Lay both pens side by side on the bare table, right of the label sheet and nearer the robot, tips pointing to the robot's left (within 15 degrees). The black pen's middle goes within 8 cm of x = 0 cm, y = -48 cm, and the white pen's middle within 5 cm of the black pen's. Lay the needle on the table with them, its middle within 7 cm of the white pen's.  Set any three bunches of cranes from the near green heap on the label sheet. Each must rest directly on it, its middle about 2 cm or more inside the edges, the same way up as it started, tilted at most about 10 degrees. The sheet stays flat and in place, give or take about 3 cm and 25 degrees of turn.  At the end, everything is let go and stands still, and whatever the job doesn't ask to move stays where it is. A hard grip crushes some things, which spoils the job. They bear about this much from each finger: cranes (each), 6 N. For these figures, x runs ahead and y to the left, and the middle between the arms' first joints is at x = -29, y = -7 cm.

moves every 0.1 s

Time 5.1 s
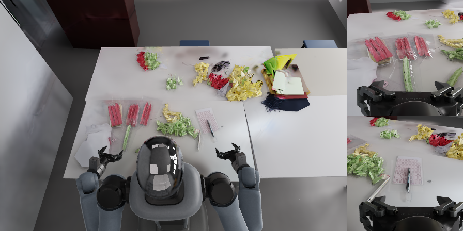C561 R565800361478560577595496531103e573751216 L400798356519557580597500477104e420767213

R496505512493500498460
R492510525487501496460
R486505535487500495460
R486511529484498494460e616420604
R489517527482499493466e587425619
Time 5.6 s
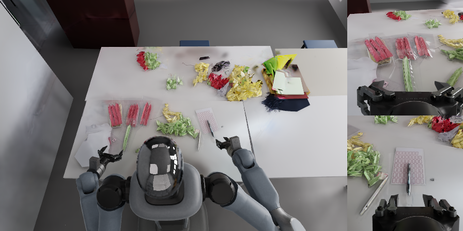C561 R562804374482576562596499529043e608734245 L400798356519557580597500477104e420767213

R491517530482500493479e557435625
R492514532483500493492e530428626
R496511534485500493500
R500509532487500493500
R502508527489500493500
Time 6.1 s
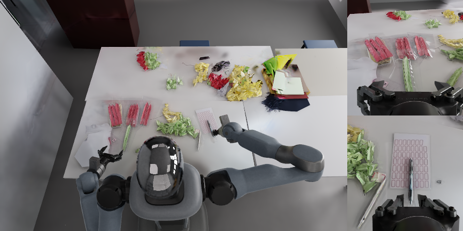C561 R557810388489592537596500528028e620695304 L400798356519557580597500477104e420767213

R499509521491500495500
R500505513495500497500
R500504510496501498500e481480526
R498504509495501499500e477478528
R501502513496500498500
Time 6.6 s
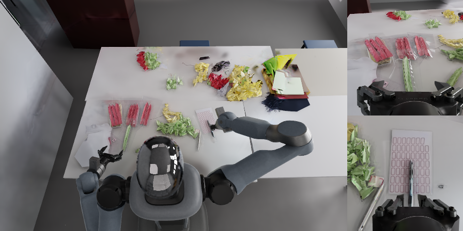C561 R555813394492596527596500528028e609683323 L400798356519557580597500477104e420767213

R502502511497501498500
R500503508497500498500
R499502507497500499500e480485518
R499502507497500499500e478483518
R502501508
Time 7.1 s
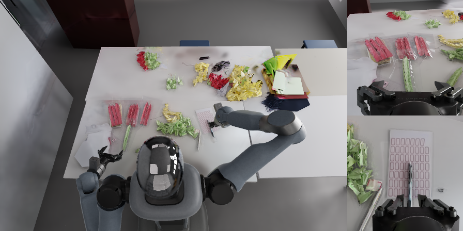C561 R555814398494597522596500528028e601678332 L400798356519557580597500477104e420767213

R501502506498501499500
R500502501e489493508
R500500502e491492505
R502499501
hold
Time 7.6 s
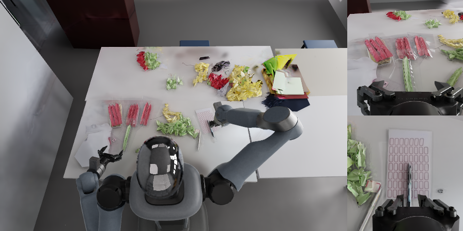C561 R555815398495598520596500527028e598676335 L400798356519557580597500477104e420767213

hold
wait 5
R498515502500501500500
R497530504500503500500
R497536502500503500500
R498521502
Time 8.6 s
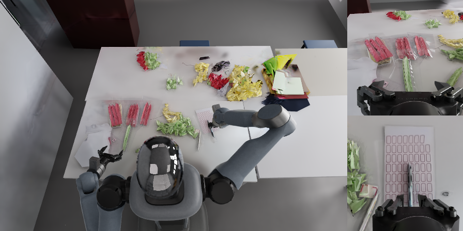C561 R554824400495598521597500524028e595681341 L400798356519557580597500477104e420767213

R499514502e490504511
R498513504e489505512
R501511500499500499472
R501505499499500499472
R500501500500500500483
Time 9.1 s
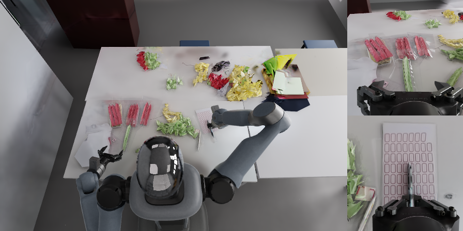C561 R554828401496598521597499524009e593682344 L400798356519557580597500477104e420767213

R500501499500500500492
R500501499500500500492
R499501499500500500492
R499483499
R499465499
R499473502
R500491501
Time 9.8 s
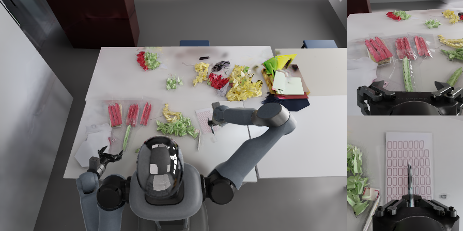C561 R554819402496598521597499524009e594677340 L400798356519557580597500477104e420767213

R501501497
hold
hold
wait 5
R506500492500492500492
R512500483500484500492
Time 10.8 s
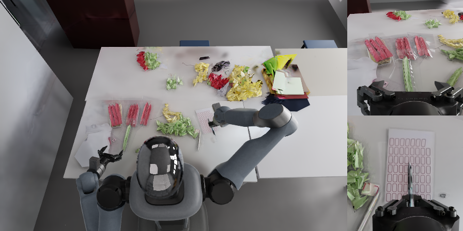C561 R554819401495598521596499529009e595677339 L400798356519557580597500477104e420767213

R516501478499482500492
R515500478499482500492e505488487
R515499479500482500492e501486489
R515499479500482500492
R515500479499482500492
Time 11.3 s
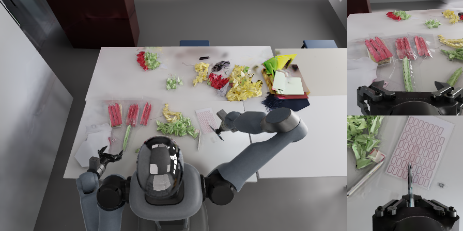C561 R563820388488598517578499562009e599672331 L400798356519557580597500477104e420767213

R515500480499482500492
R515500480500482500492
R515500479500482500492
R515500478500482500492
R515499480500482500492
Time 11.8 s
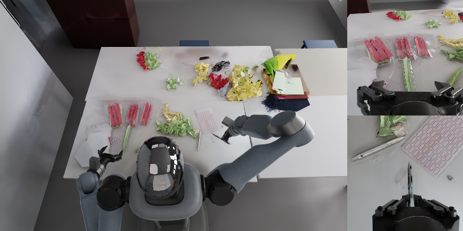C561 R570820377483598512552499585009e601669325 L400798356519557580597500477104e420767213

R516500479499482500492
R516500480500482500492
R517500481500482499492e504496490
R517499480500481499492e504497491
R514501482500482500492
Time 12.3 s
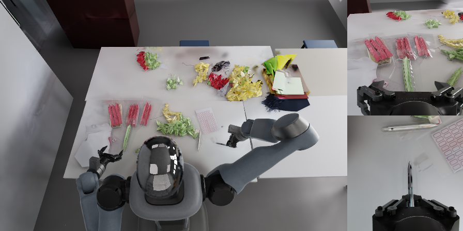C561 R576820367480598506523499597009e602666322 L400798356519557580597500477104e420767213

R514503483500482500492
R511509489500488500492
R508512494500495500492
R504513496
R503510498500498500492
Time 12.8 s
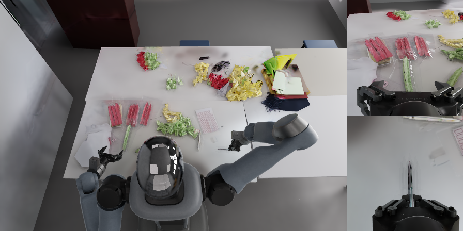C561 R580824361479598502505499600009e603669323 L400798356519557580597500477104e420767213

R503508499
R503507499500498499492
R501504499
R501504500e504505499
R501506501e504507500
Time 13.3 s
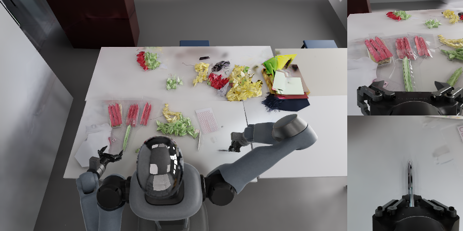C561 R581827360479598501503499600009e603671323 L400798356519557580597500477104e420767213

R500507501
R501505501
R501502501500500500514
R501501501500500500514
R501501501500500500511
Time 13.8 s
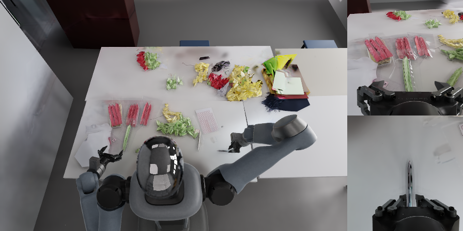C561 R581829360479598501503499600020e604672324 L400798356519557580597500477104e420767213

hold
hold
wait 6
R495482501500502500500
R490465502500504500500
R486470504501510500500
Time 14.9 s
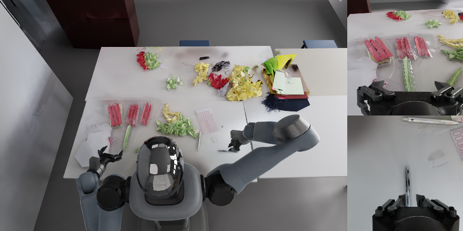C561 R579821362479598503509499600022e603667320 L400798356519557580597500477104e420767213

R486486502501516500500
R483495499500518501500e509501487
R480497501500517501500e511505487
R477497503501517501500
R476497503501518501500
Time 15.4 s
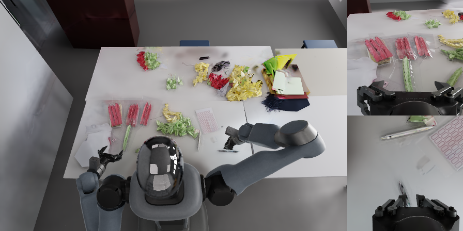C561 R571818364481598510541498591022e606667315 L400798356519557580597500477104e420767213

R476498502500518501500
R477498502500517501500
R477498502501517501500
R477498500501518501500
R476499500500517502500
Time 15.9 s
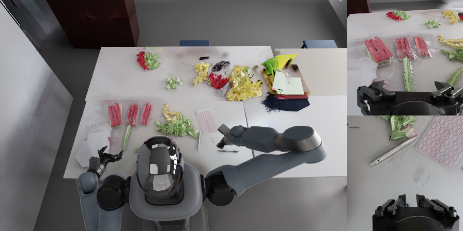C561 R560817366485597518569498572022e610673313 L400798356519557580597500477104e420767213

R477499500500517501500e498506510
R478499501500517501500e493501516
R477499500500517501500
R478499501500517500500
R477499500500517501500
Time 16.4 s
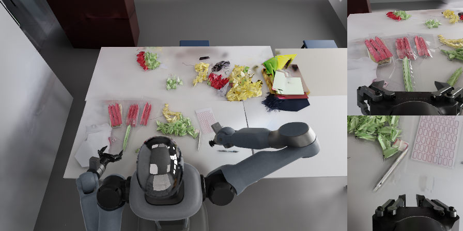C561 R550817369491597523590498544022e609677319 L400798356519557580597500477104e420767213

R478499500500517501500
R479499500500517500500e488505523
R478499501500517500500
R478499500500516501500
R480499500500515501500
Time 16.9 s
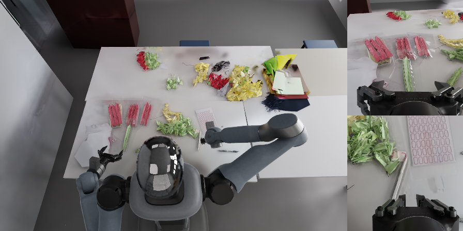C561 R540816371498597526599499512022e604680330 L400798356519557580597500477104e420767213

R483500500500513500500
R486500500500510500500
R492500499500505500500
R494500499500504500500
R494500499499506500500e500510505
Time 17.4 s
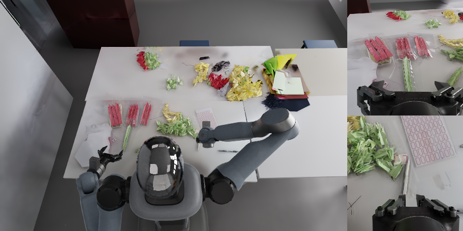C561 R535816371501597526600499497022e599682337 L400798356519557580597500477104e420767213

R493500500500505500500e501513505
R494500501500506500500
R494500500500506500500
R493499502500505500500
R496500500500503500500e504514501
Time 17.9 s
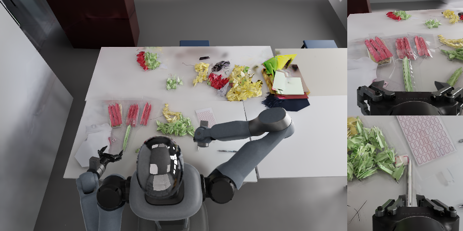C561 R532815372504596526599500487022e598686340 L400798356519557580597500477104e420767213

Re507513498
R500501497
hold
hold
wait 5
R501514507
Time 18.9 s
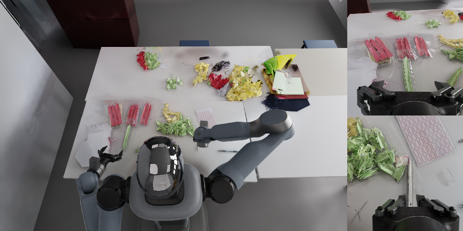C561 R532816372503596526599500487022e600689340 L400798356519557580597500477104e420767213

R502527514500501500500
R505532517499503499500
R504520511e501521505
R502514508e505520500
R500515506
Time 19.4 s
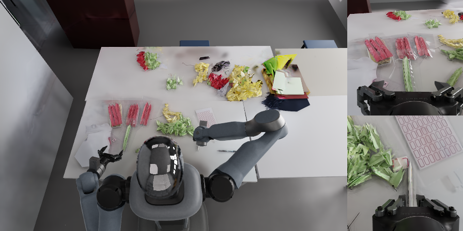C561 R533827377505597525599499485022e598697344 L400798356519557580597500477104e420767213

R501511504500500500479
R501504503501500500479
R500501502501500500488
R500501500500500500493
R500501499500500500493
R500501499500500500493
R505483494
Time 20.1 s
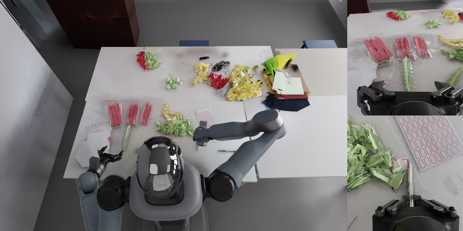C561 R533829378505596526599499485008e598699345 L400798356519557580597500477104e420767213

R509466488
R504473493
R499490498e508501491
Re505505496
hold
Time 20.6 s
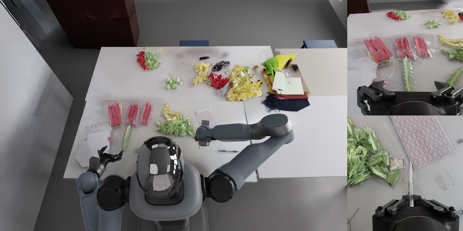C561 R535820375505597526599499485009e604696337 L400798356519557580597500477104e420767213

hold
hold
R508499497500493500493
R516499494500485500493
R521500491499482500493
R520500491500482500493
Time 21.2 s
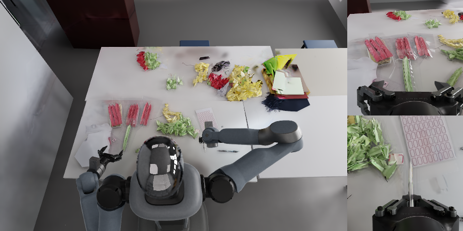C561 R541820373499597526600499508009e610695327 L400798356519557580597500477104e420767213

R520500492500483500493
R519500490499483500493
R520499492500483500493
R520500492500483501493
R520500492500483501493
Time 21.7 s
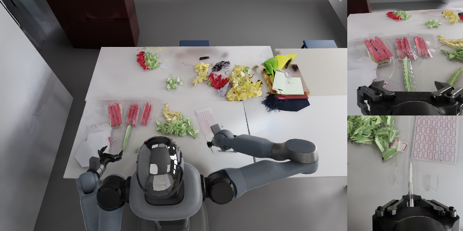C561 R550820368490597524591500541008e620697307 L400798356519557580597500477104e420767213

R522500493500483500493e512508462
R521500494500483500493e506496472
R522499495500483500493
R523499495500484499493
R522499495501484500493e489457508
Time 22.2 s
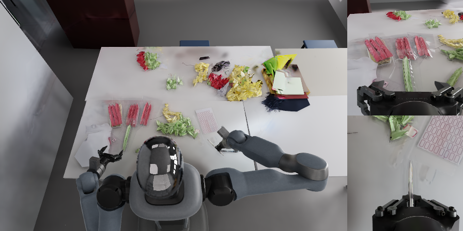C561 R559820363483597519575500566008e623697293 L400798356519557580597500477104e420767213

R522499495501483500493e481442523
R527500493500482497493
R525501492499482498493
R523500493500482499493
R525501494500483499493
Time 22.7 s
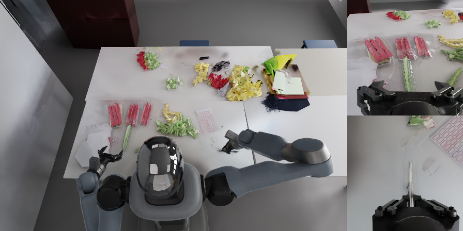C561 R569820359477596512545499589008e615676302 L400798356519557580597500477104e420767213

R523501493500483499493
R524501494500483499493
R523501492499483499493
R522503494500482499493
R519504495500482499493
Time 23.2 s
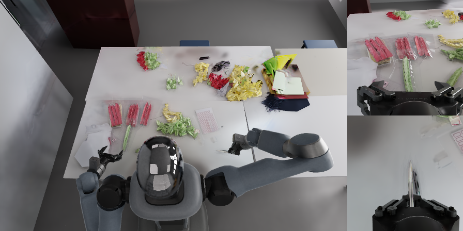C561 R578820354474597504513499599008e612672304 L400798356519557580597500477104e420767213

R515510495499489500493
R510512498500495500493
R507512499
R505509500500498500493
R504508500
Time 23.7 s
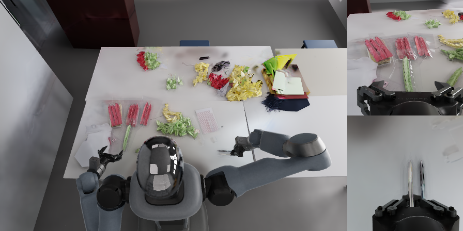C561 R582825353474597501504500600009e614676306 L400798356519557580597500477104e420767213

R503506500
R502506500
R501506501
R501507501
R501505501
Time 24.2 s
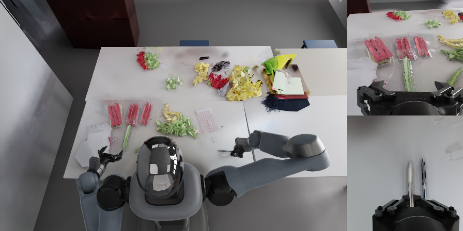C561 R583828352474597501504500600009e615678306 L400798356519557580597500477104e420767213

R501503501501499500514
R501501502501499500514
R500501500500500500511
hold
hold
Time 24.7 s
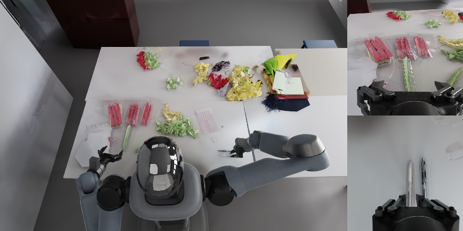C561 R583829353474597502503499600021e614678307 L400798356519557580597500477104e420767213

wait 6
R492481502500498500491
R484462503500496499491
R472471506501492499494
R465490503501490499500
R462499501500489500500
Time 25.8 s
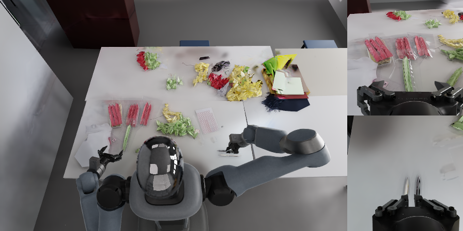C561 R572819355476597500493498600013e611672309 L400798356519557580597500477104e420767213

R475499501500492500500e500506508
R476500502500493499500e500507510
R469501503500491499500
R461500504500489500500
R476501501500493500500
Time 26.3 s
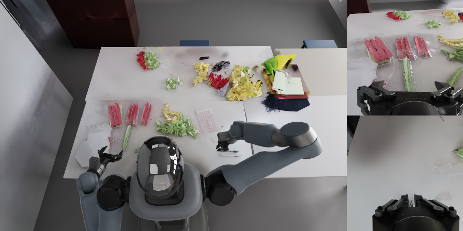C561 R558819358477597497478498598013e608674318 L400798356519557580597500477104e420767213

R476501501500493500500
R470501503500491499500
R461500505500489499500
R475501501500493499500
R476501501500493500500e489504517
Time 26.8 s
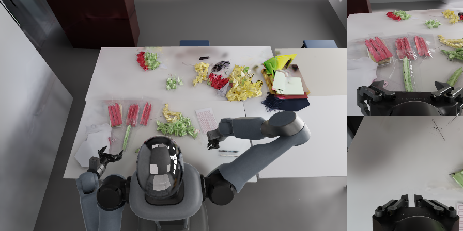C561 R544819361479598494465499594013e601674330 L400798356519557580597500477104e420767213

R470501502500491499500e484504522
R463500505501488499500
R477500503500493500500
R478501503500493500500
R471501505500491499500
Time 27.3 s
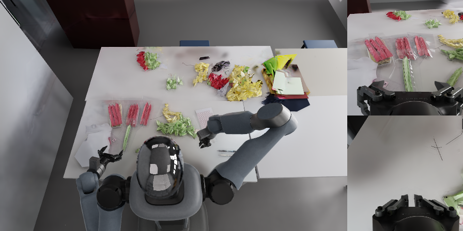C561 R530820363481598491451499587013e593675340 L400798356519557580597500477104e420767213

R462500506501489499500
R478501504501494499500
R478501503500493499500
R471501505500491499500
R464500507501490500500e473507519
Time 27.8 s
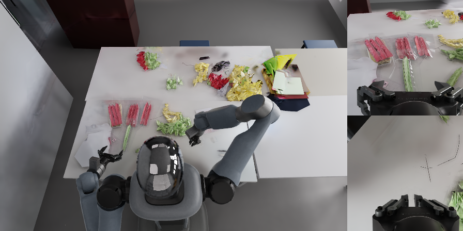C561 R515820366484598489439499579013e580676351 L400798356519557580597500477104e420767213

R477501504501494500500e484506512
R482501503500495499500
R483501503500494499500
R482500504501494500500
R486500503501496500500
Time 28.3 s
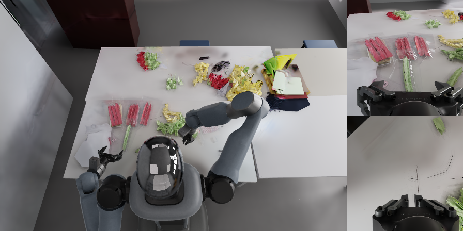C561 R506820368486598489432499573013e572677356 L400798356519557580597500477104e420767213

R488500502500497500500
R491500501500497499500
R493501501
R493500501500498500500e496504503
R494500501
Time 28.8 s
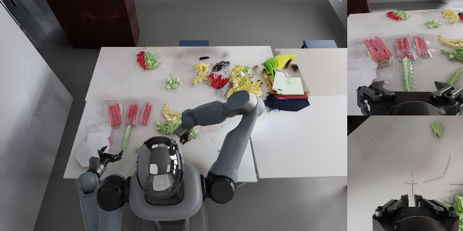C561 R502820369487598488429500570013e568678358 L400798356519557580597500477104e420767213

R493500502500498500500
R494501501
R496500501
hold
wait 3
R499514498500498500500
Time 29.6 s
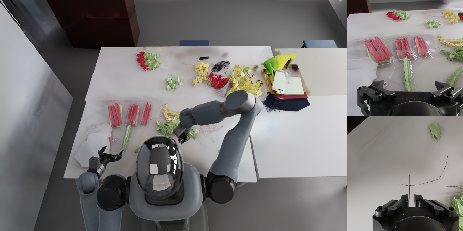C561 R500821369488598488427499569013e566679359 L400798356519557580597500477104e420767213

R498528497
R500525495
R502514498
R500508501
R501508500
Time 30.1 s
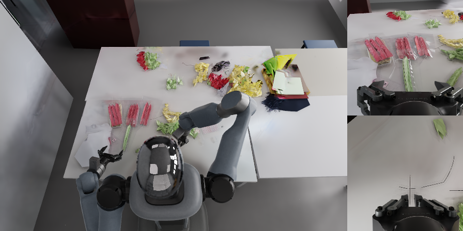C561 R499829368488598487427499568013e564685362 L400798356519557580597500477104e420767213

R501505499500500500488
R502502500500500500488
R502502500501500499494
R502501500
Re503503500
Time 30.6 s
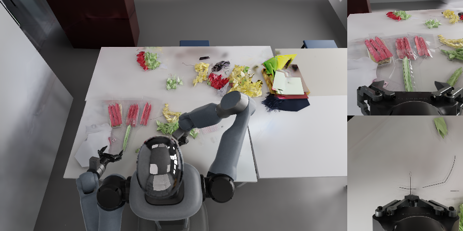C561 R499830368488599488427499568001e564685362 L400798356519557580597500477104e420767213

Re504504500
R514498497
R524496495
R524495495
R520481496
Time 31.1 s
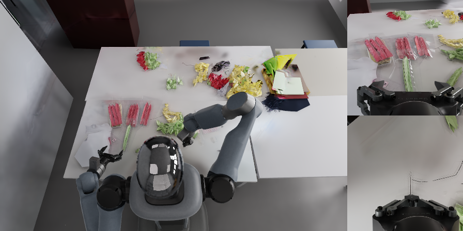C561 R507828366488599488427500568001e570683359 L400798356519557580597500477104e420767213

R524469496
R515477499
R504492499
hold
hold
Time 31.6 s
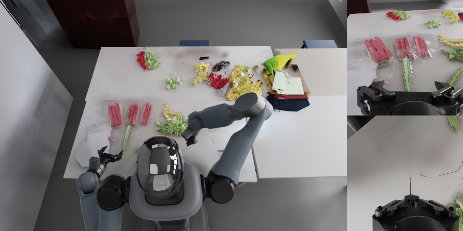C561 R512821365488599488427500568001e576678354 L400798356519557580597500477104e420767213

hold
R514499496500504500500
R529499493500509501500
R537500491500512500500
R522500494500507500500
R521499494500507500500
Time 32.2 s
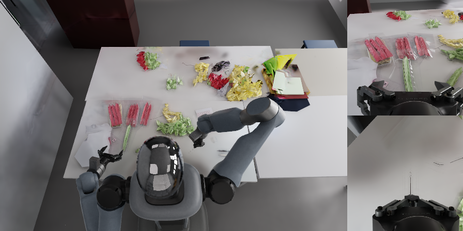C561 R524821362486599490437499577001e587677346 L400798356519557580597500477104e420767213

R529499493500510500500
R536500491500511500500
R521500495500507500500e523504481
R521500495500507500500e523505479
R528499493500509500500
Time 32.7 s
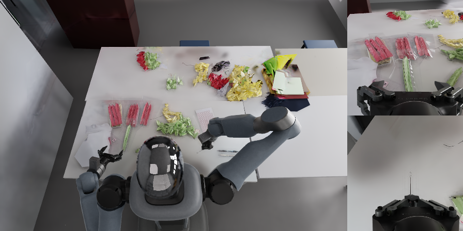C561 R536821359485599492448499585001e598678336 L400798356519557580597500477104e420767213

R536500490500512500500
R521499495500507500500
R521500495500507500500
R529499495500510500500
R536500490500512500500
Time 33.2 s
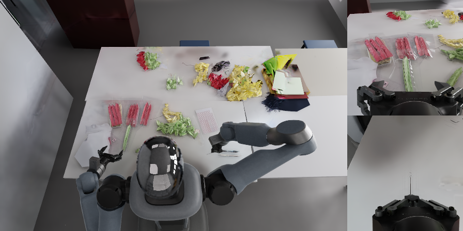C561 R553821354484599494465500594001e610679320 L400798356519557580597500477104e420767213

R521499496501507500500e518507471
R520499495500507500500e517509471
R529499494500510500500
R536500493500512500500
R522500498501507500500
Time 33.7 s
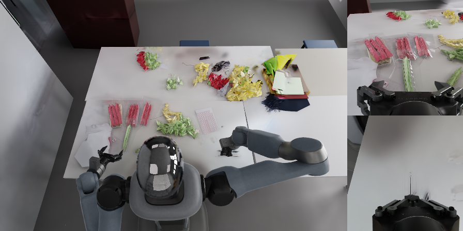C561 R566821350483599497480500598001e617681303 L400798356519557580597500477104e420767213

R523500498501508500500
R529500495500510500500
R533500494500511500500
R525499498501507499500
R518506498500505499500
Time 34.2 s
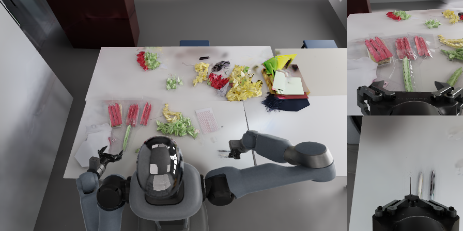C561 R578821347483599499494500600001e616676297 L400798356519557580597500477104e420767213

R512510499500504500500
R511512498500504500500
R509510498
R507508498500502500500
R506507499
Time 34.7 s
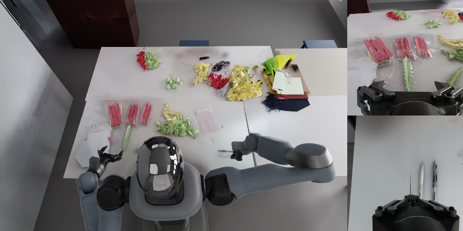C561 R582825346483598500499499600001e617679297 L400798356519557580597500477104e420767213

R505506499
R503506500
R502507500
R501507501
R501505501
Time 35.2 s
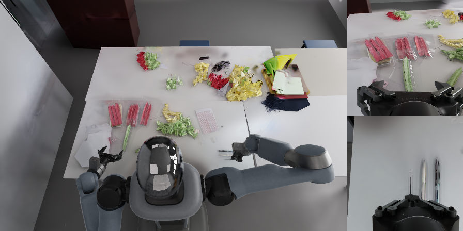C561 R583828346482598500499499600001e618681297 L400798356519557580597500477104e420767213

R501502501500501500514
R501501501500501500512
R501500501500500500509
hold
hold
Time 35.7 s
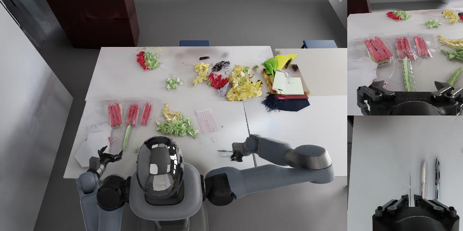C561 R583829346482598500499500600012e618681297 L400798356519557580597500477104e420767213

hold
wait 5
R494481504500502500540
R488462508500504500540
R478470515502508501529
R470488517502511502510
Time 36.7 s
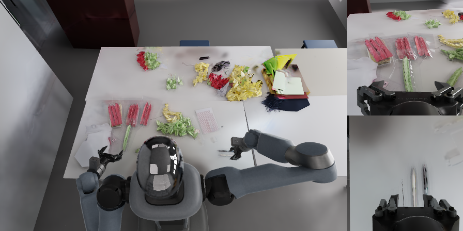C561 R578819351482598503509499600051e616676296 L400798356519557580597500477104e420767213

R467495516501511503500
R468495518501511503500
R468497518501511504500
R466497519501511504500
R479498511501507502500
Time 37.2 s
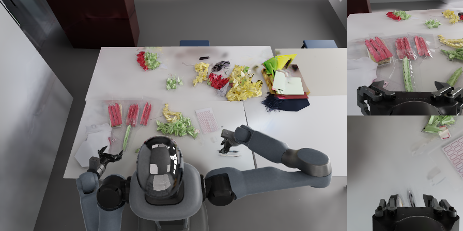C561 R564817360479597509529498596051e620689296 L400798356519557580597500477104e420767213

R478498511501507502500
R473498515500510502500e499509518
R466497518501512504500e492495531
R482500509500506501500
R482501507500506501500
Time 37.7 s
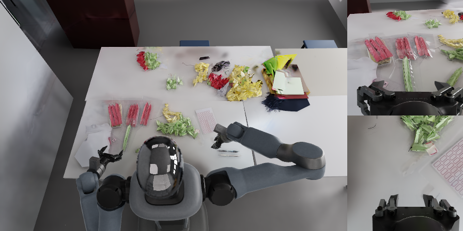C561 R552816368477596514544498590051e619691304 L400798356519557580597500477104e420767213

R474499515501510502500
R468498518501510502500e481485540
R481500509500506501500e482480531
R482499510500506500500
R476499514500510501500
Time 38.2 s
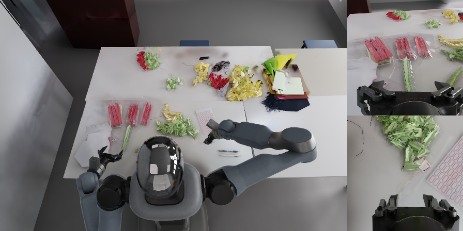C561 R540815377477595519559498580051e613686318 L400798356519557580597500477104e420767213

R471497518501510502500
R482500511501506502500e480485525
R485500509501505501500e477481524
R489499509500506500500
R487499509500505501500
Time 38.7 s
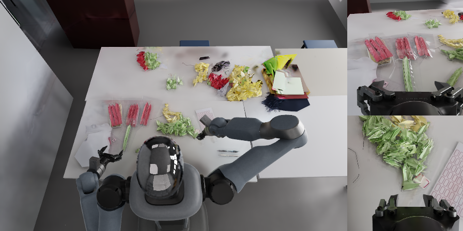C561 R531814383477594523569499572051e605682330 L400798356519557580597500477104e420767213

R490500508501504500500e485492515
R491500506501503500500e484489514
R494499504500502500500
R496499504500502500500
R495499505500502500500
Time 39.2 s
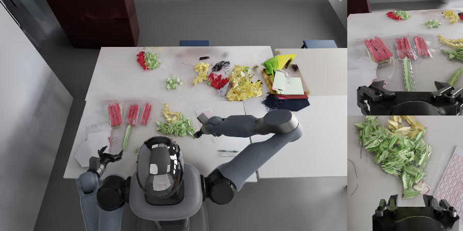C561 R527814386477594525573499569051e600680335 L400798356519557580597500477104e420767213

R494500503500502500500e490494508
R495500504500502500500e489493508
R498500503500502500500
R500500503
hold
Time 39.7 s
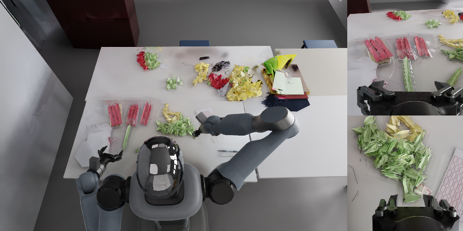C561 R525814387477594526575500566051e597679338 L400798356519557580597500477104e420767213

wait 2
R496514503
R492528507
R496522504
R498514504
R496514505
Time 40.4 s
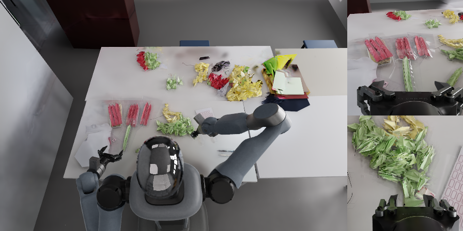C561 R523823390477594526575500566051e593684344 L400798356519557580597500477104e420767213

R496518504
R497518505
R499510504500500500495
R500504501500500500495
R500500500501500500495
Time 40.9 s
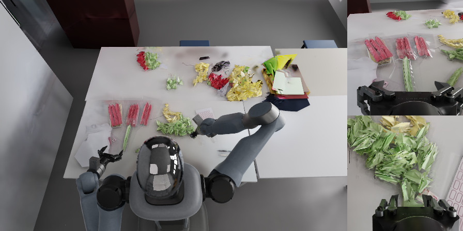C561 R522828391477594526575500566047e591687348 L400798356519557580597500477104e420767213

R500500500500500500495
R500500498500500500495
R500500499500500500495
R500500499500500500495
R500500499500500500495
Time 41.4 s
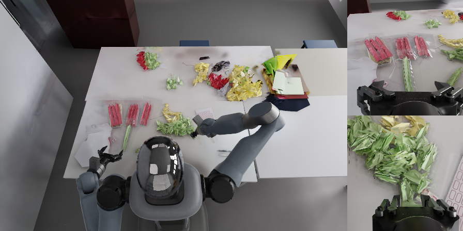C561 R522828391478594526575499566040e591687348 L400798356519557580597500477104e420767213

R500500500500500500495
R500500500500500500495
R500500500500500500495
R500500500500500500495
R500500500500500500495
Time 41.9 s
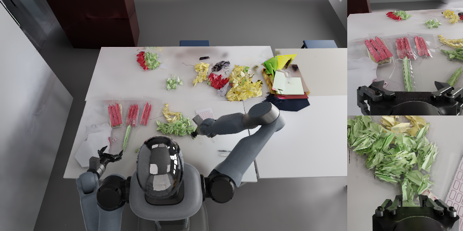C561 R522828391477594526575500566033e591687348 L400798356519557580597500477104e420767213

R500500500500500500495
R500500500500500500495
R500500500500500500495
R500500500500500500495
hold
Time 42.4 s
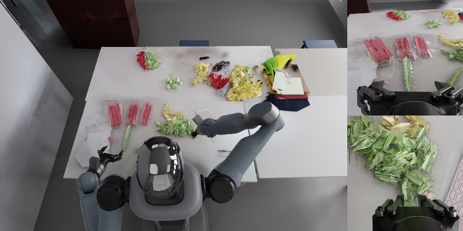C561 R522828391477594526575500566027e591687348 L400798356519557580597500477104e420767213

hold
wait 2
R502493502
R504486504
R506477508
R508472509
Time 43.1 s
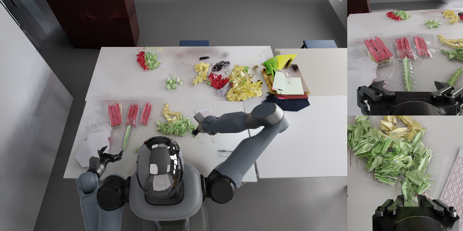C561 R524822393477594526575500566027e593684345 L400798356519557580597500477104e420767213

R505481507
R502494503
R500501498
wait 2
R506500513500507500500
R511500528500514500500
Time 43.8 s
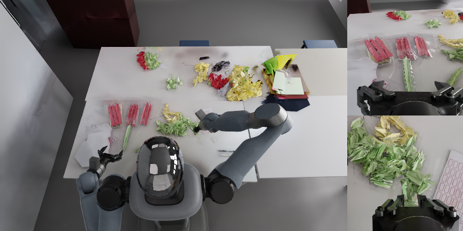C561 R525819395478594526578500563027e594682343 L400798356519557580597500477104e420767213

R509499526501511499500
R509499526501510499500
R511500530500514500500
R509499526501511500500
R509499526501511500500
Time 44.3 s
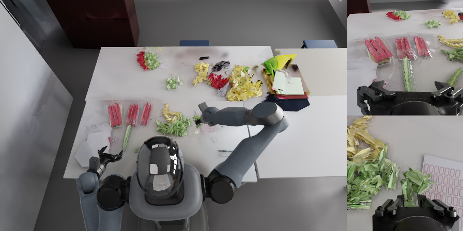C561 R531819409486594531590500543027e592684346 L400798356519557580597500477104e420767213

R511500530500514500500
R509499526501510500500
R508500524501510500500
R508502523500513500500
R507501524501511499500
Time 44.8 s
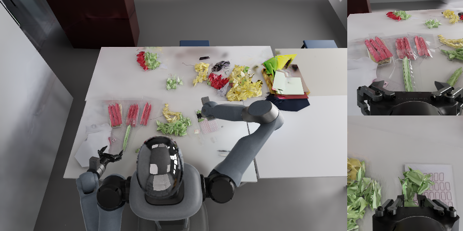C561 R536819420493594533597500522026e589686349 L400798356519557580597500477104e420767213

R505506516501506500500
R503510510
R503511507500502500500
R502509507
R501507506500502500500
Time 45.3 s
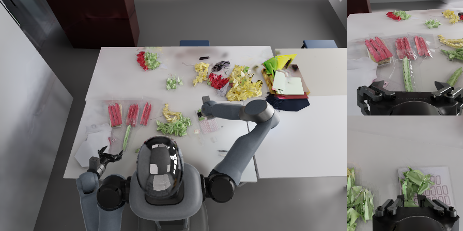C561 R538824424494594533598500517026e587690352 L400798356519557580597500477104e420767213

R501506506
R500503505
R500503503
R499504502
R499506501
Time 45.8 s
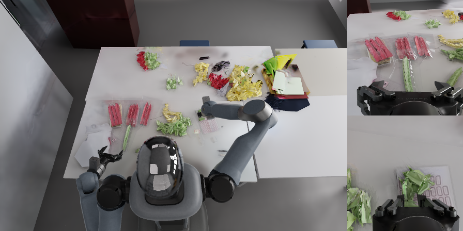C561 R539826425495594533599500516026e586691353 L400798356519557580597500477104e420767213

R499504502
R499501502501500500520
R499499502501500500520
R499500501500500500515
hold
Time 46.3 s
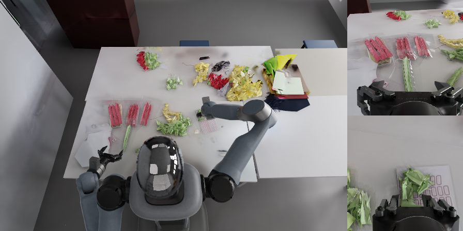C561 R539827425495594534599500516046e586691353 L400798356519557580597500477104e420767213

hold
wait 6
R502480493
R503461486
R496456479500498500521
R489464472499496500521
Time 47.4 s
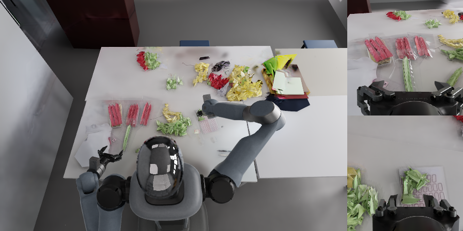C561 R539815421495594534599499517052e590685347 L400798356519557580597500477104e420767213

R481481468498494499514
R476494470498493499500
R476500472498493500500
R476499474499493500500
R475499474499492499500
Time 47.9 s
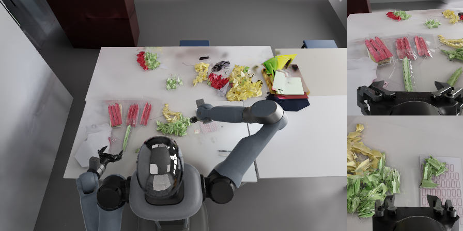C561 R526811406492595530596499529067e589680346 L400798356519557580597500477104e420767213

R475499474498493499500
R477498475498493500500
R477498475499493500500
R478499476499493499500
R485499484499496500500
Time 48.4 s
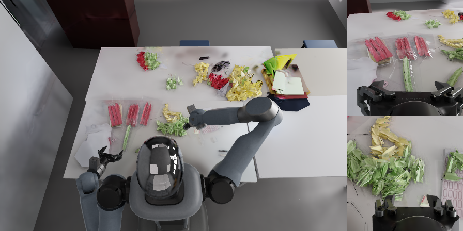C561 R515811395490596526592499539067e585678349 L400798356519557580597500477104e420767213

R489500487499497500500
R490500488499497500500
R488500487499496500500
R491500489
R493500491500498499500
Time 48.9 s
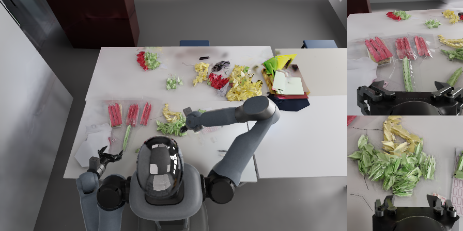C561 R510810391489596525590499543067e582678350 L400798356519557580597500477104e420767213

R494500492
R495500493499498500500
R496500494
R495500495
R495500494500498500500
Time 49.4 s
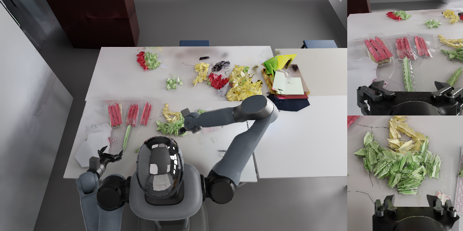C561 R507810388489597524589499545067e581677351 L400798356519557580597500477104e420767213

R497501495
R499500497
hold
hold
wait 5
R499515502
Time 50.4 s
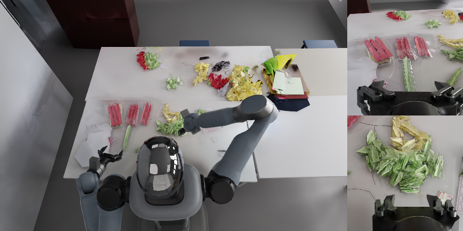C561 R506811387488596524588499547067e580678352 L400798356519557580597500477104e420767213

R497530504500501500500
R499533502
R500526503
R499522505
R499522505
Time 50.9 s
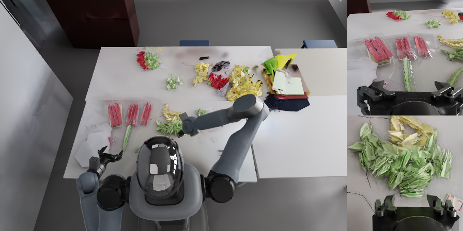C561 R505824389488596523589499546067e576686358 L400798356519557580597500477104e420767213

R499521505
R501513503500501500495
R501506502500501500495
R501502501500501500495
R501501500500500500495
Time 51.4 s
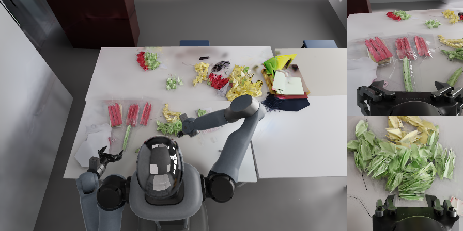C561 R505828390488596524589499546061e574689359 L400798356519557580597500477104e420767213

R501501500500500500495
R501501500499500500495
R501501500499500500495
R501501501500501499495
R501500500500500500495
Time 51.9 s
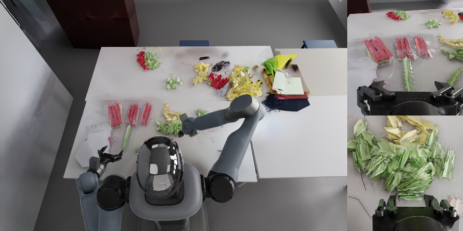C561 R505828390489597523589499545054e574689359 L400798356519557580597500477104e420767213

R499500499500500500495e503503499
R501500500500500500495
R498500499500500500495
hold
hold
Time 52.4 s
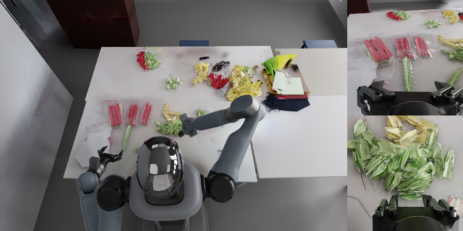C561 R505828390489597523589499545047e575690359 L400798356519557580597500477104e420767213

hold
hold
R503494496
R506488492
R510477491
R513471490
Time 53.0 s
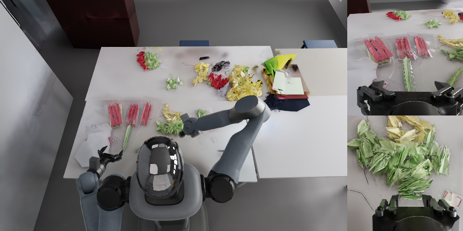C561 R508822387489597523589499545046e578686356 L400798356519557580597500477104e420767213

R508480494
R503494497
R502501499
hold
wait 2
R515500506500496500500
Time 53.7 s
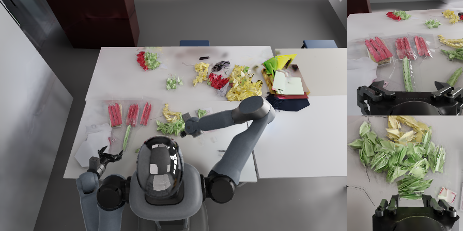C561 R509819385488597523588500547046e582683353 L400798356519557580597500477104e420767213

R529500511500492500500
R538500516500493500500
R524499511500496500500
R524499511501496499500
R528499512500493500500
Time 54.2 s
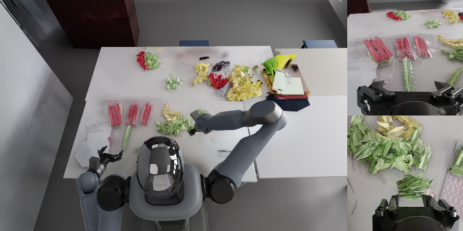C561 R521819389486597522582500557046e590681346 L400798356519557580597500477104e420767213

R537500515500493500500
R525499512501496500500e503489492
R524499511501496500500e499487495
R529498513500492499500
R536499516500493499500
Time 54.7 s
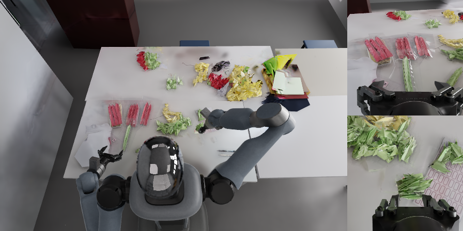C561 R536819393483597519574500567046e594678341 L400798356519557580597500477104e420767213

R525499513501496500500
R518506509501497500500
R513510506500497500500e492499506
R513512505500498500500e491499508
R511510505
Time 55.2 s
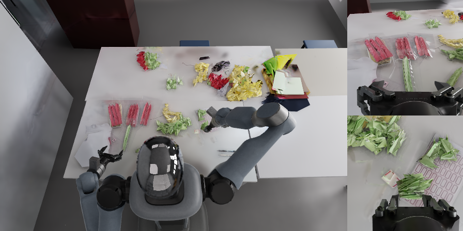C561 R546822398481596518569500572046e594677341 L400798356519557580597500477104e420767213

R510508504500498499500
R507506503
R505505503
R503504501
R502505501
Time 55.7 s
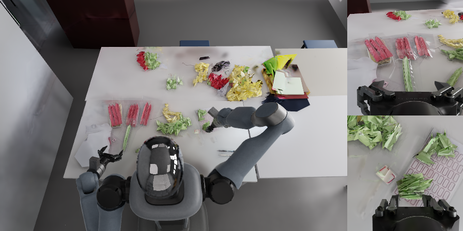C561 R549825398482597518568499573046e593679342 L400798356519557580597500477104e420767213

R500506501
R500507500
R499504501
R499502502500499500516
R499500502501499500516
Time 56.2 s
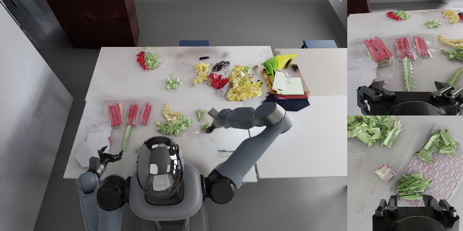C561 R549827398482597518568499573055e593680343 L400798356519557580597500477104e420767213

R499500502501499500512
hold
hold
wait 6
R504478496
R509456492
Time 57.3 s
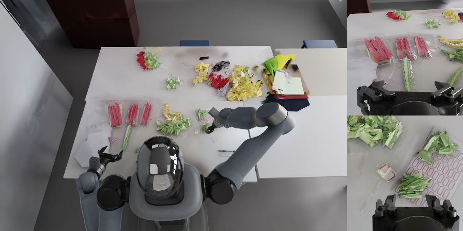C561 R550822397482597518567499574062e593678341 L400798356519557580597500477104e420767213

R494454495500501501495
R476465496500502501495
R465482498500501500495
R462494501500500500495e476491516
R463501500500501500500e472494521
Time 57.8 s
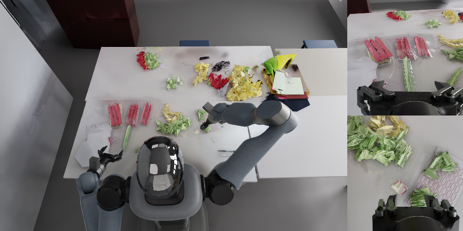C561 R539810398481597518569500572056e591669338 L400798356519557580597500477104e420767213

R479501500
R478501499
R472501501
R463500502500501500500e471497518
R479501502e477495511
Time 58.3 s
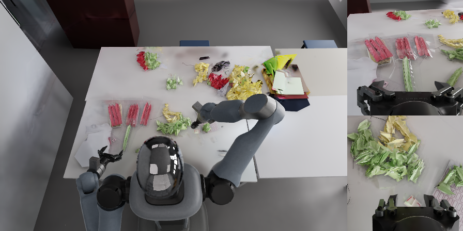C561 R523810399482596519571499571054e579668346 L400798356519557580597500477104e420767213

R479501502
R473501503499502500500
R463500502
R479500503
R479500502500501499500e478497508
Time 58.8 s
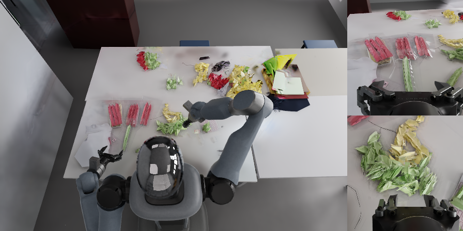C561 R510810400482597519572500570054e570668352 L400798356519557580597500477104e420767213

R472500503e472498510
R463500503501501500500
R480500503
R479500502
R472500504
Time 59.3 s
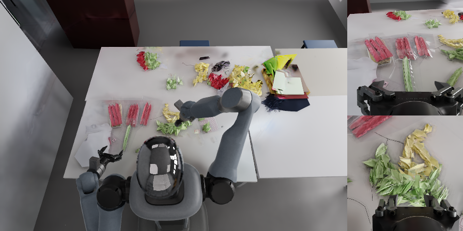C561 R496811402483597519573500568054e560669357 L400798356519557580597500477104e420767213

R462500503500501500500
R479500503
R479500503e493511507
R473501504500502500500e490515509
R465500502
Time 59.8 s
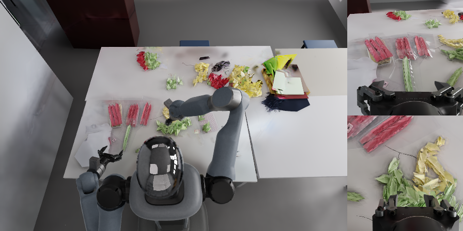C561 R481811404483597520575500567054e552673361 L400798356519557580597500477104e420767213

R478500502
R483500503
R484500503500501499500e497513506
R483499502e499515507
R486500502
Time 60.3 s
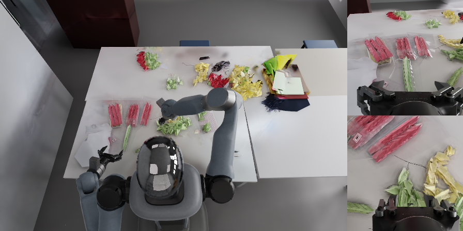C561 R472811405483597520575499566054e547678364 L400798356519557580597500477104e420767213

R490500502
R492500501500501500500
R494500501e503510504
R494500501e505512504
R494501501
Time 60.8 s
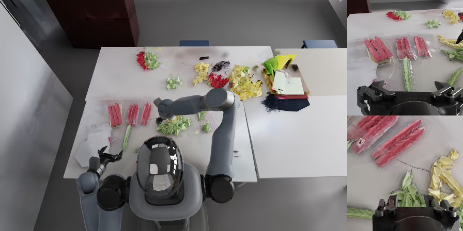C561 R468811405483597520575499566054e547681365 L400798356519557580597500477104e420767213

R494500501
R496500501
hold
Re504505501
Re504505501
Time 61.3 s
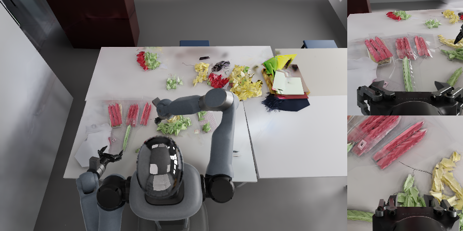C561 R466811406483597520575499566054e546683366 L400798356519557580597500477104e420767213

hold
hold
hold
R498514504500502500500
R496529507
R496533505500502500500
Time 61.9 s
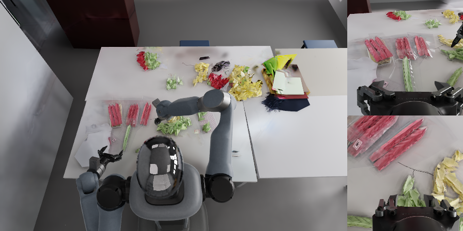C561 R465817407483596520577500564054e544688367 L400798356519557580597500477104e420767213

R497526504e498528507
R497521504e500526505
R496521503
R496520504
R497513502500500500495
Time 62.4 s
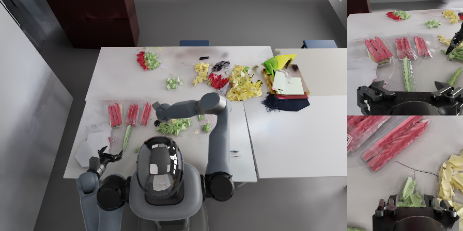C561 R463828409484596521577500563053e542698370 L400798356519557580597500477104e420767213

R500506501499500499495e501509501
R500501501500500500495e503506501
R499500501500501501495
R500500499500500500495
R500500498500500500495
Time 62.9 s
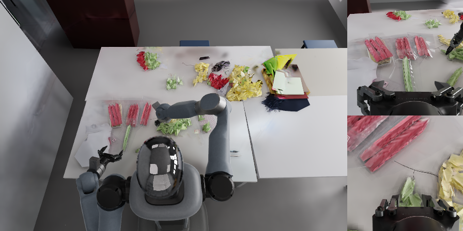C561 R464828410484597521578499563045e543700370 L400798356519557580597500477104e420767213

R500500499500500500495
R499500499500500500495
R500500500500500500495
R500500500500500500495
R500500500500500500495
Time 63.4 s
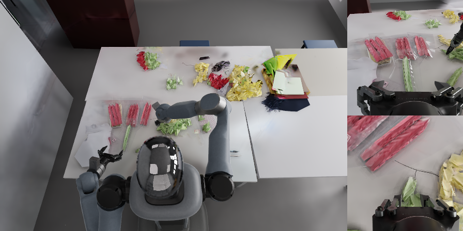C561 R464828410484597521577499563038e543700370 L400798356519557580597500477104e420767213

R500500500500500500495
R500500500500500500495
hold
hold
hold
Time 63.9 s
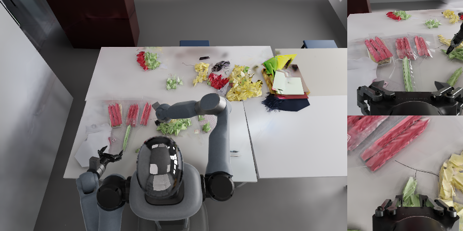C561 R463828410484597521577499563033e543700370 L400798356519557580597500477104e420767213

hold
R496493501
R493486501
R491476502
R493471502
R495464501e508483497
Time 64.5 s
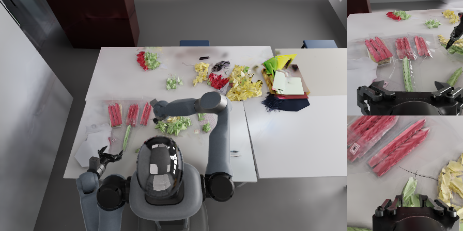C561 R461821410484597520578500563033e542695369 L400798356519557580597500477104e420767213

R498459501e511480495
R499473501
R499490501
R501501498
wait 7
R515500503500502500500
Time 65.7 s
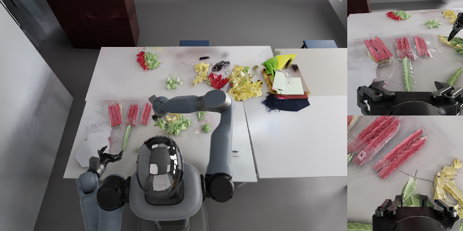C561 R461811410484597520578500563033e546690368 L400798356519557580597500477104e420767213

R529500506500503500500
R538500509500504500500
R521499505
R521499504500502500500
R528499505500503500500e515488494
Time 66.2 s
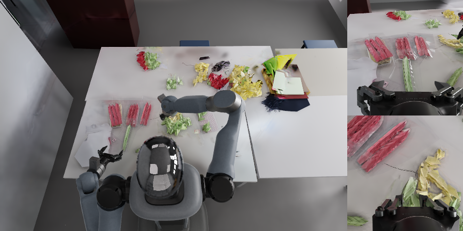C561 R475811412485597521581500559033e556689366 L400798356519557580597500477104e420767213

R538499509500504500500e518485492
R522499505
R522499506500502500500
R528499506500503500500
R538499509501505499500e516487491
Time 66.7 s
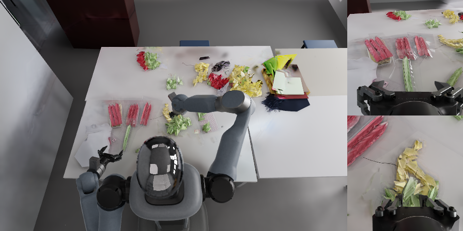C561 R491811415486597522584500554033e564684362 L400798356519557580597500477104e420767213

R521499504e502485494
R521499504500502500500
R529499506500503500500
R539500509500504500500e515489491
R521499505e501487494
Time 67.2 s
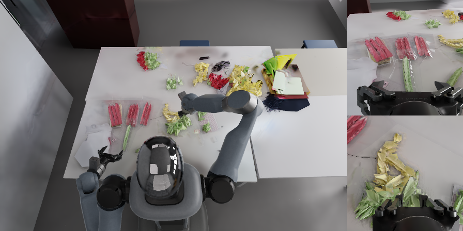C561 R505811417488597523587500549033e569679358 L400798356519557580597500477104e420767213

R522498506500502500500
R528498506500503500500
R539500509500504499500
R522500505e501490495
R522499506500503500500e499488495
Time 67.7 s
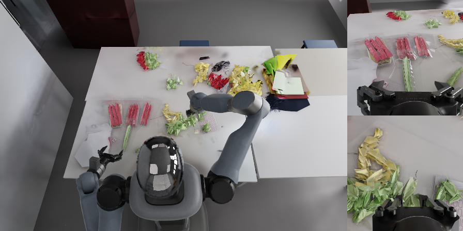C561 R517811419489597522589500545033e573676355 L400798356519557580597500477104e420767213

R529497509501503500500
R539499510501504500500
R523499506501503500500
R522498506500503500500e499492496
R528498508500503500500e500491495
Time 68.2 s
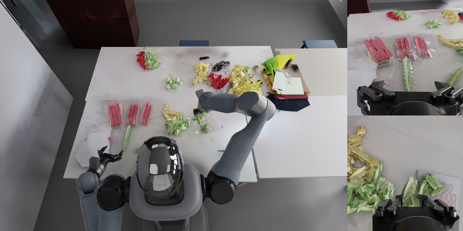C561 R531811421490597523591500541033e576674352 L400798356519557580597500477104e420767213

R539498512501504499500
R523498508501503500500
R523499507500503500500
R529499507500503500500e502495496
R540499510501505500500e503494495
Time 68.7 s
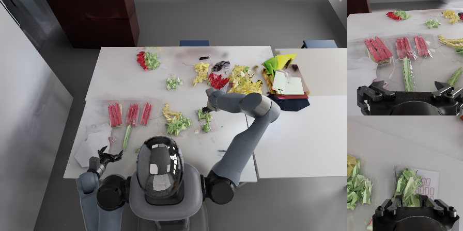C561 R544811423491597524593500536033e579673350 L400798356519557580597500477104e420767213

R524498508
R519508507500502500500
R520516506500502500500
R525519505e498510506
R513519503e493509508
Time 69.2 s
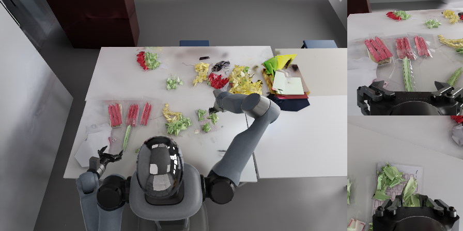C561 R556817426492597525595500532033e580675351 L400798356519557580597500477104e420767213

R504518503
R500517500
R500514500
R499510502
R499508502
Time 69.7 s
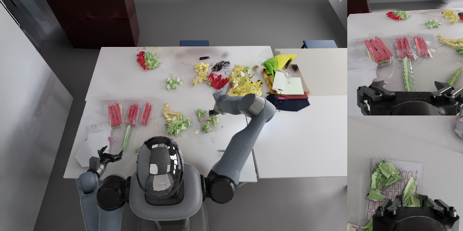C561 R557824426492597524595499532033e578680354 L400798356519557580597500477104e420767213

R499506502
R499504502e493500504
R499504502e493500504
R501505501
R501506500
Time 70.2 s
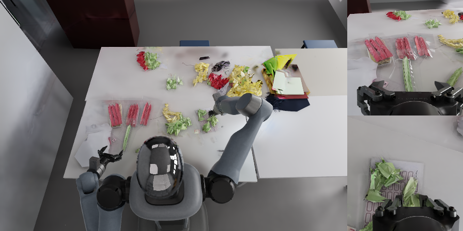C561 R557826426492597525595499532033e576681355 L400798356519557580597500477104e420767213

R500505500
R500502501500501500518
R500500502500501500518
R500500502500500500513
hold
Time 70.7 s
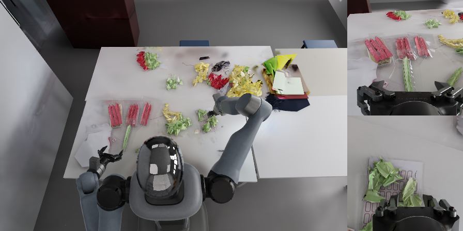C561 R557828426493597525595499531050e576681355 L400798356519557580597500477104e420767213

hold
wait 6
R502477494
R504455489
R508447481501500500540
R510454471501500500540
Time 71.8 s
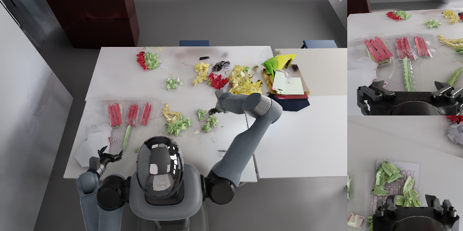C561 R559811421493596525595499531070e580670347 L400798356519557580597500477104e420767213

R514465458499500500540
R515470454499500500523
R509484470499500501512
R501495488
R500500498
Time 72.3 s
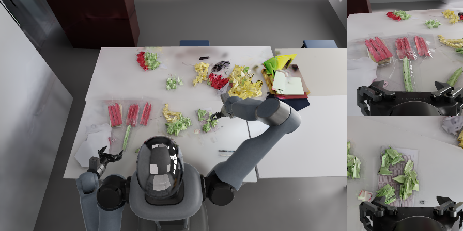C561 R563802408492597524595500532103e587660334 L400798356519557580597500477104e420767213

hold
hold
hold
hold
hold
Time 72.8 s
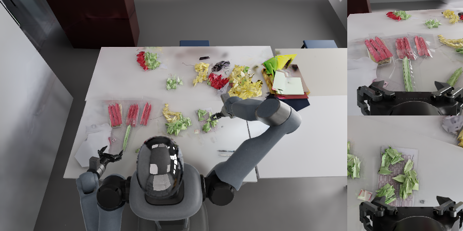C561 R563802408492597524595500532103e587660334 L400798356519557580597500477104e420767213

hold
hold
hold
hold
hold
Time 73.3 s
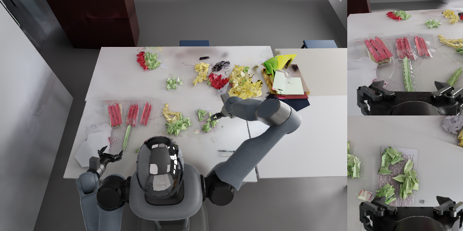C561 R563802408492597524595500532103e587660334 L400798356519557580597500477104e420767213

hold
hold
hold
hold
hold
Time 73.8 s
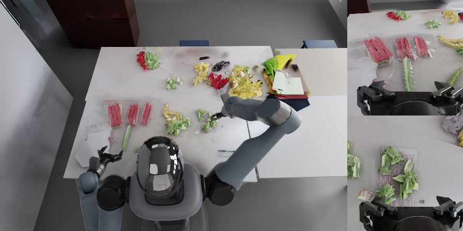C561 R563802408492597524595500532103e587660334 L400798356519557580597500477104e420767213

done
